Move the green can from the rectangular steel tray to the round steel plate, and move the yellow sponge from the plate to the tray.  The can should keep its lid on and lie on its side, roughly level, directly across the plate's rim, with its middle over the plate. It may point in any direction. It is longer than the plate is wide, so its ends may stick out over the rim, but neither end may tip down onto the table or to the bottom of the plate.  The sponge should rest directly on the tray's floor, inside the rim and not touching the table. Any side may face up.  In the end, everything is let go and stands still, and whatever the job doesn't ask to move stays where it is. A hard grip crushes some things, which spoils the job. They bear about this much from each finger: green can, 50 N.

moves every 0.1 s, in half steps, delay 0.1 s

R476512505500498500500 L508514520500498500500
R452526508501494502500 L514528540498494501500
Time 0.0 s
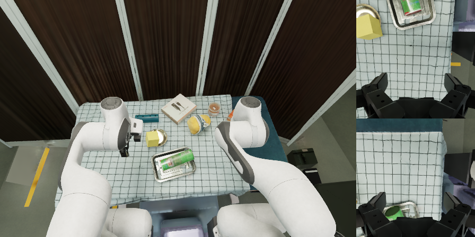C555 R565721357502600496503496400085e569632243 L441715356497600501503501400085e445633238

R427540514501492502500 L523542560496492499500
R411552517501490502500 L529554575496490499500
R410556515501492502500 L532556578493490498500
R410560515501492502500 L535558581493490498500
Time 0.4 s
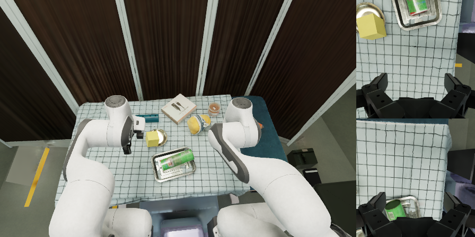C555 R554725360502600497509497400085e569631247 L443720364496600501506501400085e445630246

R412560514499494502500 L538558583493488496500
R410560515499494504500 L539558586494488495500
R435546512 L531546568495490497500
R433546512499496502500 L531546568495490497500
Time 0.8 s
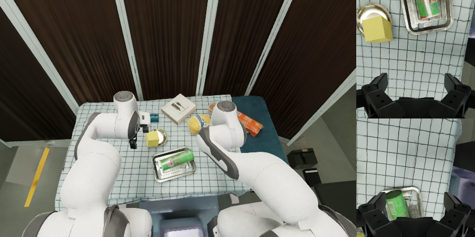C555 R542732362501600497514497401085e569628254 L447728374496600498510498401085e445626261

R429546513501494502500 L532548572495490497500
R415550517501494504500 L535552579497490497500
R429540515 L530544564497492497500
R427542516499496502500 L530550564497490497500
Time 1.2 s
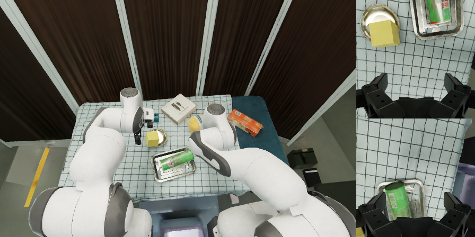C555 R533738363500600498518498402085e568627260 L450733382497600496513497401085e445625273

R424546519499494502500 L531554568495490497500
R414552520499494502500 L534558576495488497500
R429544515 L528548563497490497500
R427548516497496503500 L528554565497490497500
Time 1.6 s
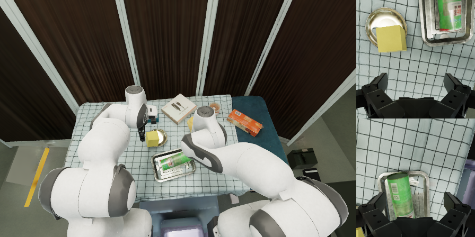C555 R523743365500600499522499403085e565625268 L453740390498600494517495402085e445626285

R426552518499494504500 L528560565498490499500
R416558519499494504500 L530566570496490499500
R433550514 L526554557498492499500
R435556514499496502500 L523560556498492499500
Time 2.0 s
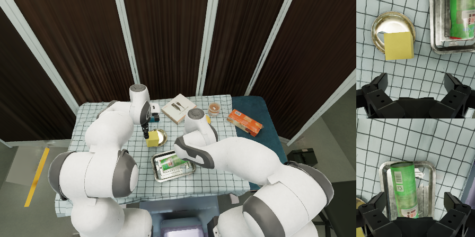C555 R514749367499600499526499404085e562625277 L456747397499600492521493403085e445628296

R441556514499496502500 L522558552498492501500
R444556515499496502500 L519558549498492501500
R450552513500496500500 L520554544498494501500
R462540512 L515542535
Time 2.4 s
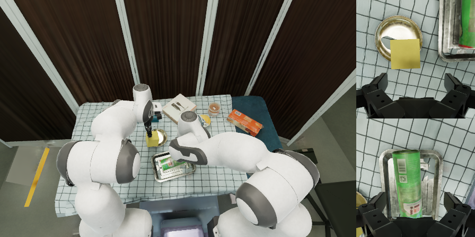C555 R507756368497600498529499404085e559626286 L459754402501600491524491403085e445631305

R471538509500498500500 L511538528499496502500
R477534507 L507534523
R483532507500498500500 L506532519
R485530505 L505530517501496504500
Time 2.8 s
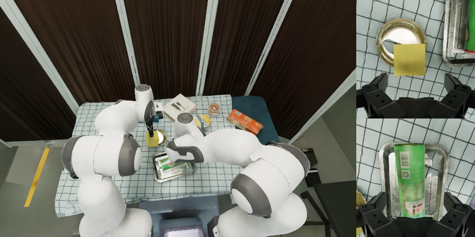C555 R504760369497600498530499405085e557627291 L460758404501599489526489404085e445633310

R485530505502498499500 L505530515
R485528505 L505528515
R484528503502498499500 L504528513
R484526503 L504526513
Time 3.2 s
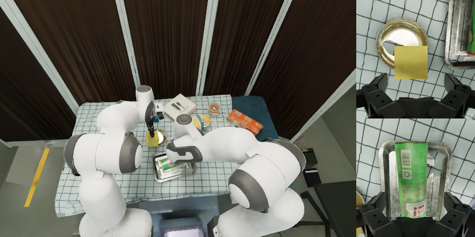C555 R503763369497600498532499405085e557628294 L460761405501599489527489404085e446635312

R486520502 L502522512
R489514504 L502516512
R490510503 L501512510
R492508502 L501510510
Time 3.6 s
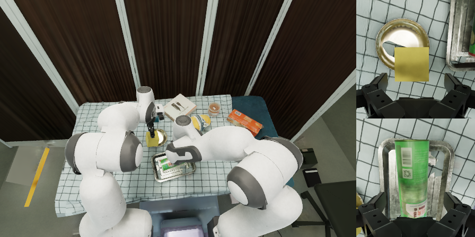C555 R502764369497600498532499405085e556628296 L460762405501599489527489404085e446635313

R492508502 L501510510
R492510502 L501510510
R492508500 L500510508
R494506500 L502508506
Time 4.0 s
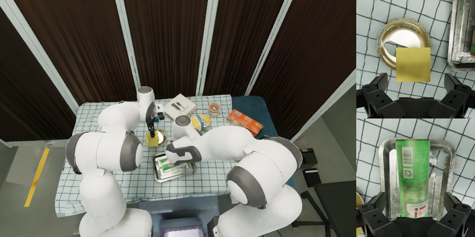C555 R502765370497600499532500405085e556628296 L460763406500599490527490404085e446635314

R496504501 L499506504
hold
hold
hold
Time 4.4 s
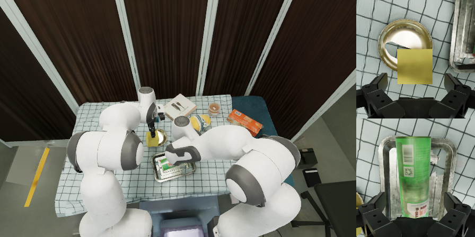C555 R501766370497600499532500405085e555629297 L461764407500599490527490404085e446636315

hold
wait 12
R499528498500498500500 L498528494498500499500
R497558497 L496558493496500499500
R494578495499496502500 L496578493494500500500
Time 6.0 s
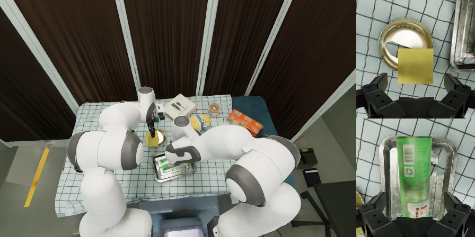C555 R501767370497600500533501405085e555629299 L460765407500599489528490404085e446637316

R494600494 L497594490
R494608495 L500600492
R497592497 L502580493
R495570497 L503560495
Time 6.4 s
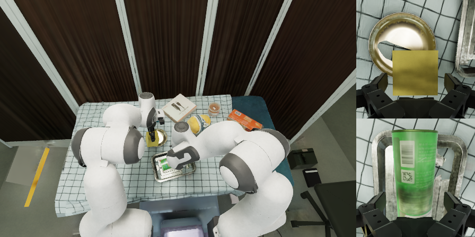C555 R501780369496600499534500406085e552633308 L460778405500599487527487405085e446641322

R492550500 L501542496
R490528503 L499524498
R491514505 L500512500
R491508505 L500508500
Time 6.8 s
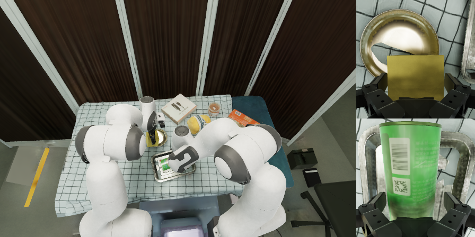C555 R501785369496600498534499406085e551636313 L460782405500599486527487405085e446643325

R493504504 L500506500
R493506504 L499506498
R495506504 L499506498
R494506502500502500460 L501506498500498500460
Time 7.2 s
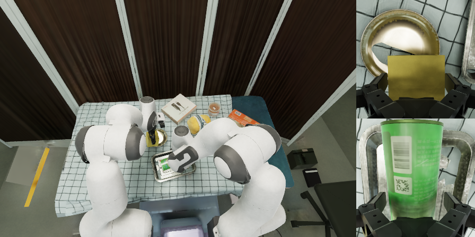C555 R500785369496600498534500406085e550636314 L460782405500599487527488405085e446643325

R496506501500502500460 L501506498500498500460
R498504501500500500460 L501504498500498500460
R500502500500500500460 L499502498500500500460
R502500499500500500460 L499500498500500500460
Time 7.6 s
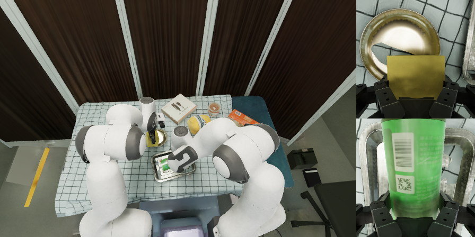C555 R500786369496600499533500406061e550636314 L460783405500599487528488405058e446643325

R503502497499500498460 L501500498500500500460
R503502497499500498460 L501500498500500500460
R503502497499500498460 L501500498500500500460
R503502497500500500460
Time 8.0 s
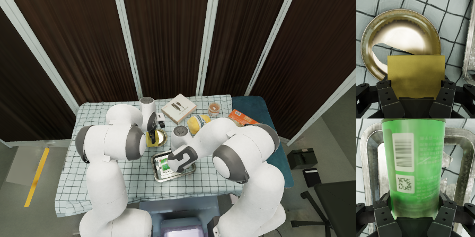C555 R500786369496600499533500406060e550636314 L460783405500599487528488405058e446643325

R503502497
R503502497
R503502497
R503502497
R503482497 L499478498
R503462497 L499458498501500498490
R503428497497500505490 L499424498510498486490
R503396495495500510490 L501394498520498477490
R505368494493498512490 L503372497527498467490
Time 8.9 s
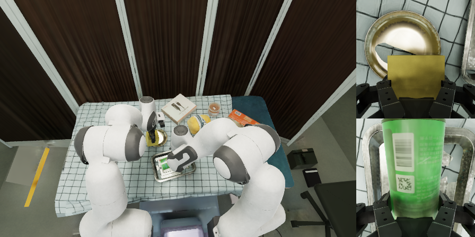C555 R499783370495600498532500405060e551635312 L460779406501599490528490405058e446641322

R508352493494496514490 L500362494533500463490
R512384490497494509490 L496394489525500472490
R512422486498494507490 L498432486516502483490
R511460480 L503466489510502491490
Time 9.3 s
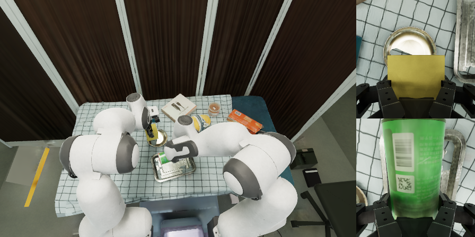C555 R498766372488599497532501405059e555630301 L459762406516599503529498404058e443633310

R510482478 L511486495506504492490
R512492478 L513492500504504493490
R513490479 L509490503502504493490
R510488484 L504488505
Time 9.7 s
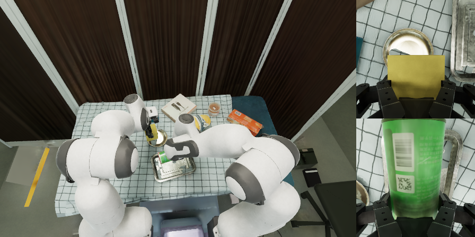C555 R499765370488599495533500406059e556629298 L460762405518598504528499404058e443632307

R507486489 L501490504
R504488493 L501492504
R501492496 L502494501
hold
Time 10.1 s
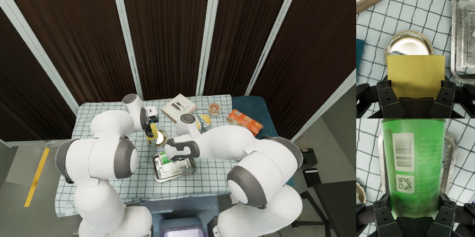C555 R500763369487599495534500406059e556628296 L460760405519598506528500404057e443632306

hold
R499504502
R499504502
R499504502
R499504502
R499504502
R499504502
R499504502
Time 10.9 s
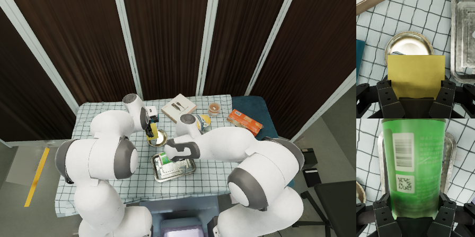C555 R500763369488599495534500406059e556628295 L460760405519598505528500404057e443632306

R499504502
R499504502
R499502504
R497500505
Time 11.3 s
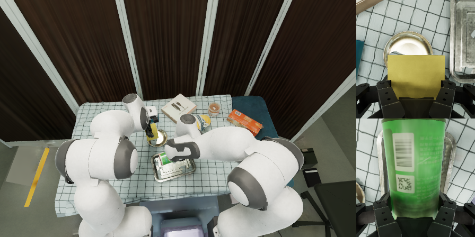C555 R500764368488599495534499406059e556628295 L460760405519598505527499404057e443632306

R497500505
R497498505
R497498505
R497498505
R497498505
R497500503
hold
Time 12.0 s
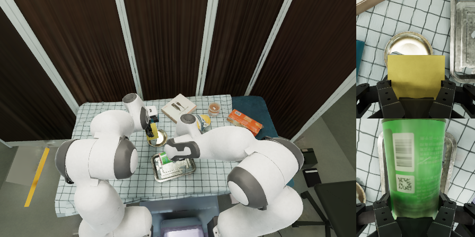C555 R500763369487599495534500406059e556628295 L461760405519598505527499404057e443632306

hold
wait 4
L481500491
L459498481
L434494470
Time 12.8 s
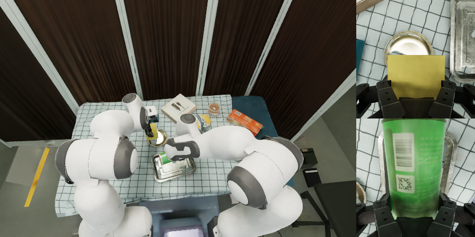C555 R500764369487599495534500406059e556628296 L459760405519598505528499404058e443631306

L418490456
L430488456
R488494516 L430486448
R474490533 L431484446502502501490
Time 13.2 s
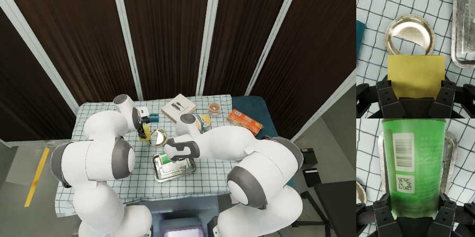C555 R499763369487599495534500406059e556628296 L447760402519598504529498404058e441631303

R469486541 L435484445
R458488555 L431484444
R452490563 L428484443
R448490568496502495490 L428484443
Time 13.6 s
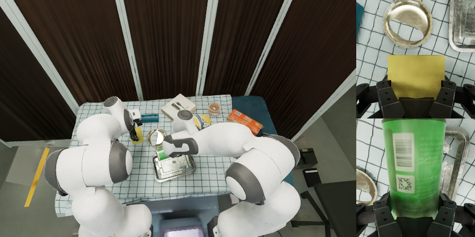C555 R494761377486599497535503406059e555630300 L436759396519598504530498405058e440629299

R444494576496502495490 L431486444
R442498578494504495490 L434486447
R441500581494504495490 L439486450
R456502562494502495490 L458490458
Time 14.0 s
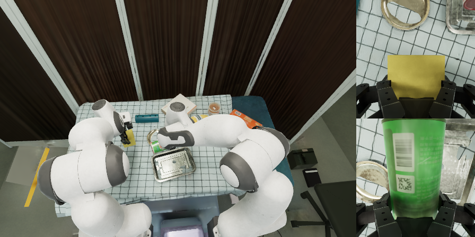C555 R485759387486599498534503406059e553633309 L425757391519598504530498405058e439628295

R454504562494502495490 L463490461
R453504565494502495490 L466492462
R446504575496502495490 L463492461
R456502562496502495490 L471492467
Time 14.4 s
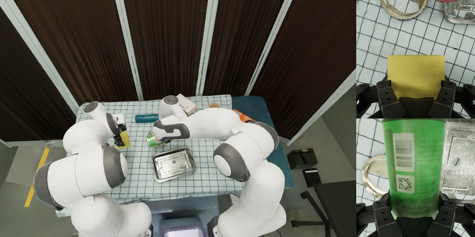C555 R478759396487599497535502406059e550638317 L419756388519598504530498405058e438627293

R455512564496504495490 L482494474
R455520566496504495490 L494494479
R449526574496504495490 L501496483
R460522560496502495490 L503496482
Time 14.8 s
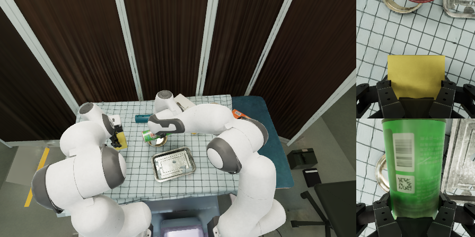C555 R471761405487599497534502406059e546645325 L416756386519598505531499405058e438627292

R470544547 L503498482
R481562533 L503498482
R487572527498504494490 L502498485
R491556519 L501496491
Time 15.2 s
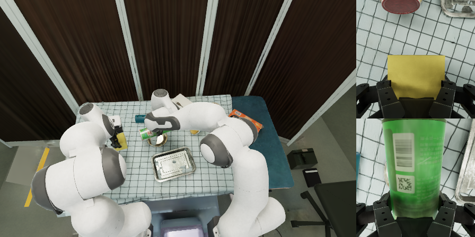C555 R468769410488599495535500406059e542652331 L417756385519598504529499404058e438627291

R493548517 L499498496
R494540514
R496534514
R498530513 L499502504
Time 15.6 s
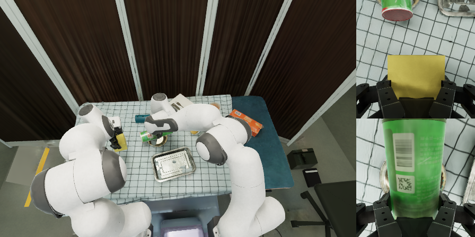C555 R467778411489599495535499406059e540657335 L417755384519598505528499404058e438627289

R499524511 L500502506
R499514511 L500502506
R499510511 L500502506
R499510511 L500502506
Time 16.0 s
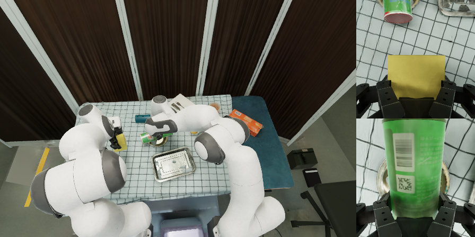C555 R467781411489599495534499406059e539659336 L417755384519598505528499404058e438627289

R499512511 L500502506
R499514509 L499502504
R499514509 L499504504
R499508509 L499504502
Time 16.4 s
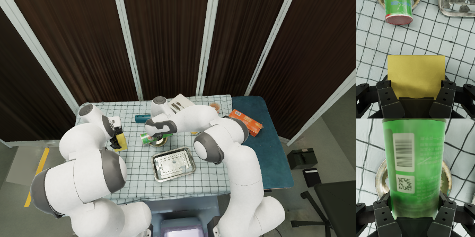C555 R467783411489599495534499406059e539660337 L417755384519598505528500404058e438627289

R501502510 L499504502
R501498510
R500500508
R500500508
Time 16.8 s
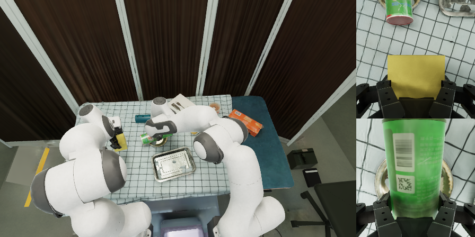C555 R467784411489599495534499406059e539660337 L417755384519598505528500404058e438627289

R500500508
R500500508
R500498506
hold
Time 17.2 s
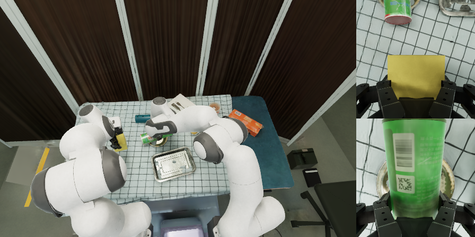C555 R467784412489599496533500406059e539661337 L417756384519598505529500404058e438627290

hold
hold
hold
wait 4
R501500498500498500526
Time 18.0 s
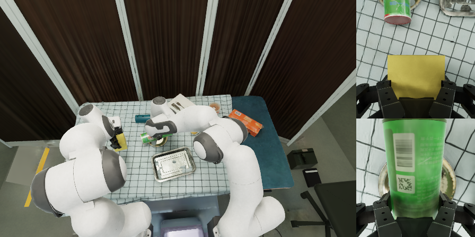C555 R467784413489599496533500406059e538661337 L417755384519598505529500404058e438627290

R501500498500498500526
R501500498500500500526
R501500498498500501519
R501500498498500501511
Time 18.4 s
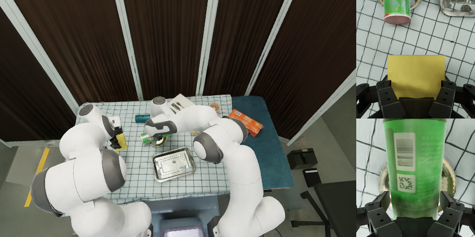C555 R466784413489599496533500406082e538661337 L417756384519598505529500404058e438627290

hold
hold
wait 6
R501478498 L529502491
R499456498 L556502485
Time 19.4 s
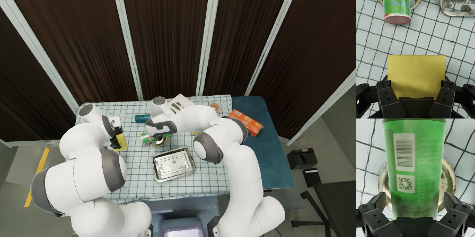C555 R467784413489599496533500406085e539660337 L417756385519598505528500404058e439627290

R502434499 L583504477
R504418499 L597506468
R508416498 L597502462
R520418498502498499500 L594500459505496503490
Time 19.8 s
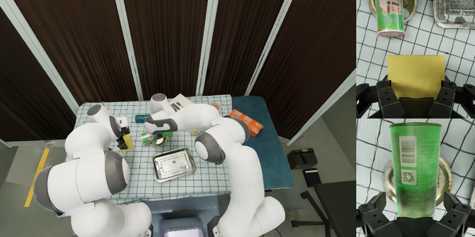C555 R467775413489599496532500405085e540657335 L430757383520598503527497404058e441626289

R532422501 L590498458506496505490
R542426500501498496500 L590500458506496505490
R536446495 L564498464506496505490
R544454495 L567498465505496503490
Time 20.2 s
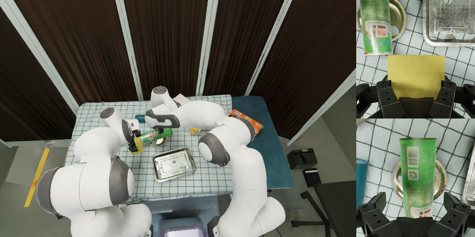C555 R471764416491600497532500405085e543652332 L444758380520598503527497404058e444626285

R555462496501496496500 L569500464505496503490
R566462499503496495500 L581502463505498503490
R558470497 L563500468506498505490
R563472500503498495500 L565500467506498505490
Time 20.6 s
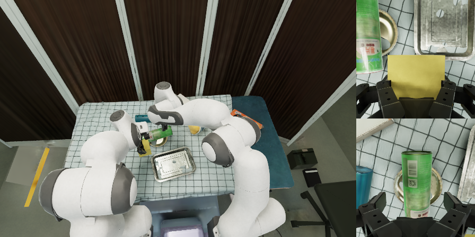C555 R477759418492600497533500405085e545649330 L455758376521598503527497404058e446625282

R570476502502498493500 L567500467506496505490
R580478503502498493500 L579502463505496503490
R567482500502498493500 L561500467505496503490
R568482502504498493500 L563502466505498503490
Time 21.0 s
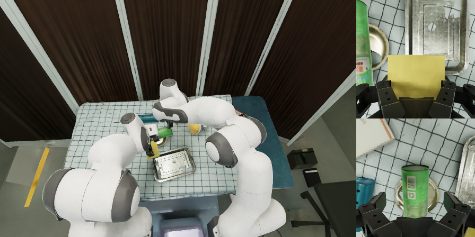C555 R486757420494600497532499405085e548647329 L467759373520598503528497404058e448625280

R568482502504496493500 L565502467506498505490
R572480503504496493500 L576504466506496505490
R561482500504496493500 L558504472505496503490
R559484501504496493500 L558514472505498503490
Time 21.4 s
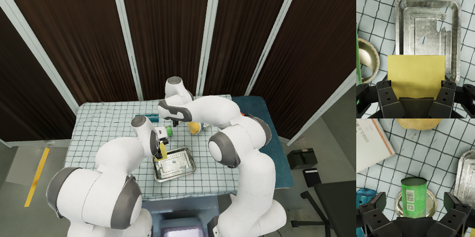C555 R494755422496600498532499405085e551645327 L478760370520598503528497404058e450625279

R556484500504496493500 L558524472505498503490
R559484501504496493500 L568534471505496503490
R549488497504496493500 L553532475
R536490495502496493500 L536552481
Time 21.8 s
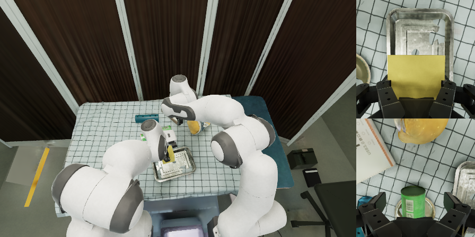C555 R500753423498600499532499405085e552644326 L488762367520598504528498404058e452626281

R523494493503496495500 L517570488
R516494491503496495500 L508582491
R514496492503498495500 L504570493
R514496492503498495500 L502564493
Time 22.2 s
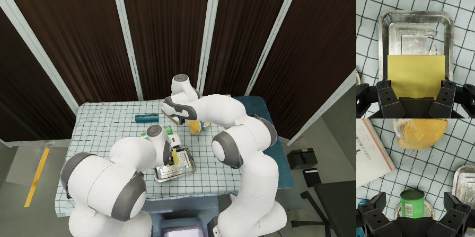C555 R502753423499600498533499405085e553643326 L491771366519598505529499404058e453627289

R512496492 L501554496
R507496496 L502548499
R503496497 L502542499
L502536501
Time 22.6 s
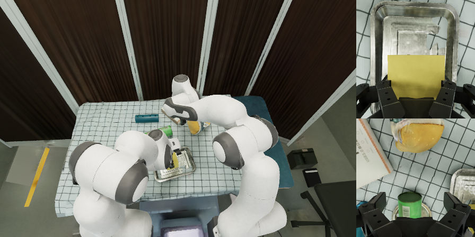C555 R504752422500600499533499406085e553642325 L490778365519598504530498405058e453629297

L503524503
R497502503 L504520505
R497504505 L504518505
R497504505 L504520505
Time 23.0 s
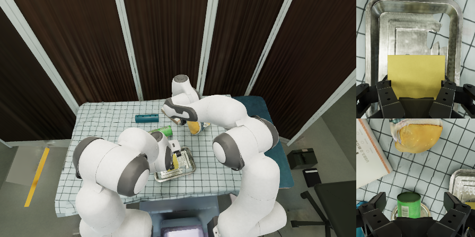C555 R504752422501600499534499406085e553642324 L491782365519598504531498405058e453631302

R497504505 L503522503
R497504505 L503520503
R497504503 L503514503
R497504503 L501508504
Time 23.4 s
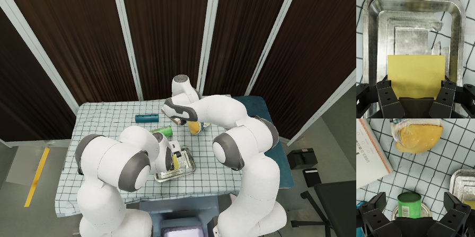C555 R504752422500600500533499406085e553642324 L491784365519598504531498405058e454632304

R497504503 L501504504
R497502503 L501502504
R497502503
R499502502
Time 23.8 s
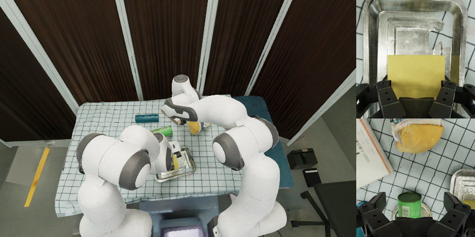C555 R504752422500600500533500406085e553642324 L491785365519598505530499404058e454632305

hold
hold
L496500499
L496500499
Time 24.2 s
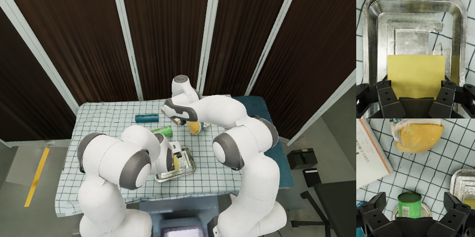C555 R503752422500600500533500406085e553642324 L491785365519598506529500404058e454632306

L496500499
L496500499
L496500499
L496500499
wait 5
L499500498500502500527
L499500498500502500527
L499500498500500500527
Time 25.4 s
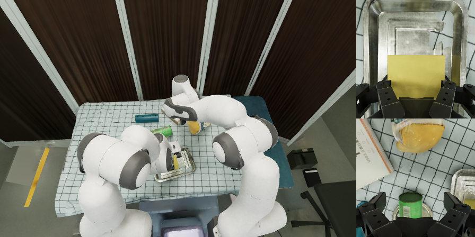C555 R503752422500600500533500406085e553642325 L491785365519598506529500404064e454632306

L499500498500500500521
L500500500500500500512
hold
hold
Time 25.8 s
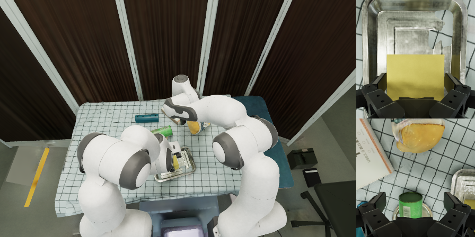C555 R503752422500600500533500406085e553642325 L491785365519598506529500404085e454632305

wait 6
L496470499
L491442497
L486402494
L479370487
L476352484
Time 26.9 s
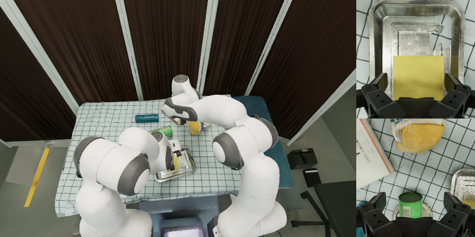C555 R503752422500600500533500406085e553642325 L491777366520598506528500404085e453629296

L473346481
L477388478
L476434476497496505500
L478474475496496507500
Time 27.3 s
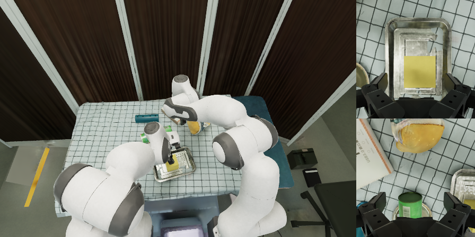C555 R503752422500600500533499406085e553642325 L490760367522597508528501404085e452626278

L481496479494498506500
L484502482494498506500
L487500485493498504500
L489498491495498504500
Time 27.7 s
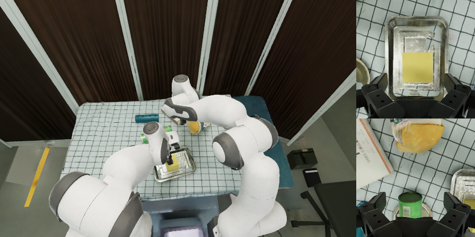C555 R503752422500600500533499406085e553642325 L489758365520598507528501404085e452625273

L492496494
L495494497
L499496498
hold
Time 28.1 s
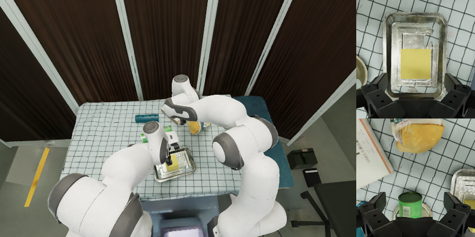C555 R503752422500600500533499406085e553642325 L488758364519598505529500404085e452625272

hold
hold
hold
hold
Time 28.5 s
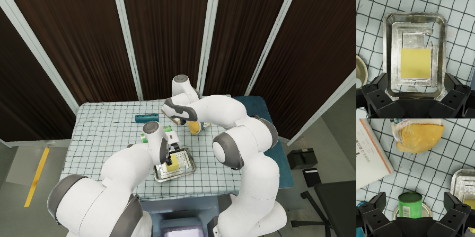C555 R503752422500600500533499406085e553642325 L487757364519598506529500404085e452625271

hold
hold
hold
hold
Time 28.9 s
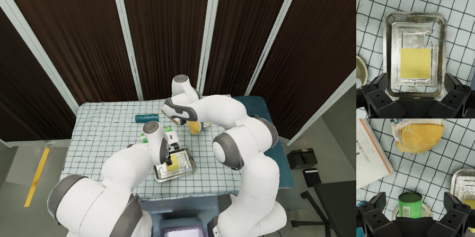C555 R503752422500600500533499406085e553642325 L487757364519598506529500404085e452625271

hold
hold
hold
hold
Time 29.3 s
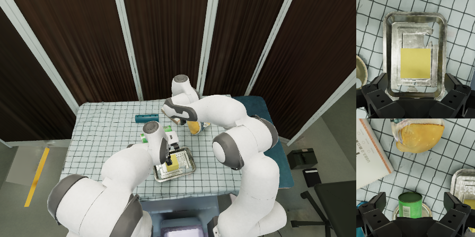C555 R503752422500600500533499406085e553642325 L487757364519598506529500404085e452625271

hold
hold
hold
hold
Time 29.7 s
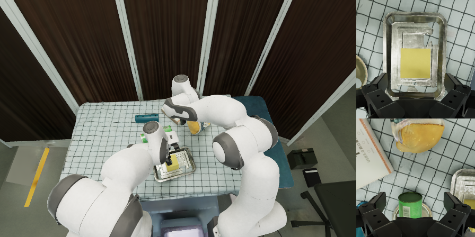C555 R503752422500600500533499406085e553642325 L487757364519598506529500404085e452625271

done
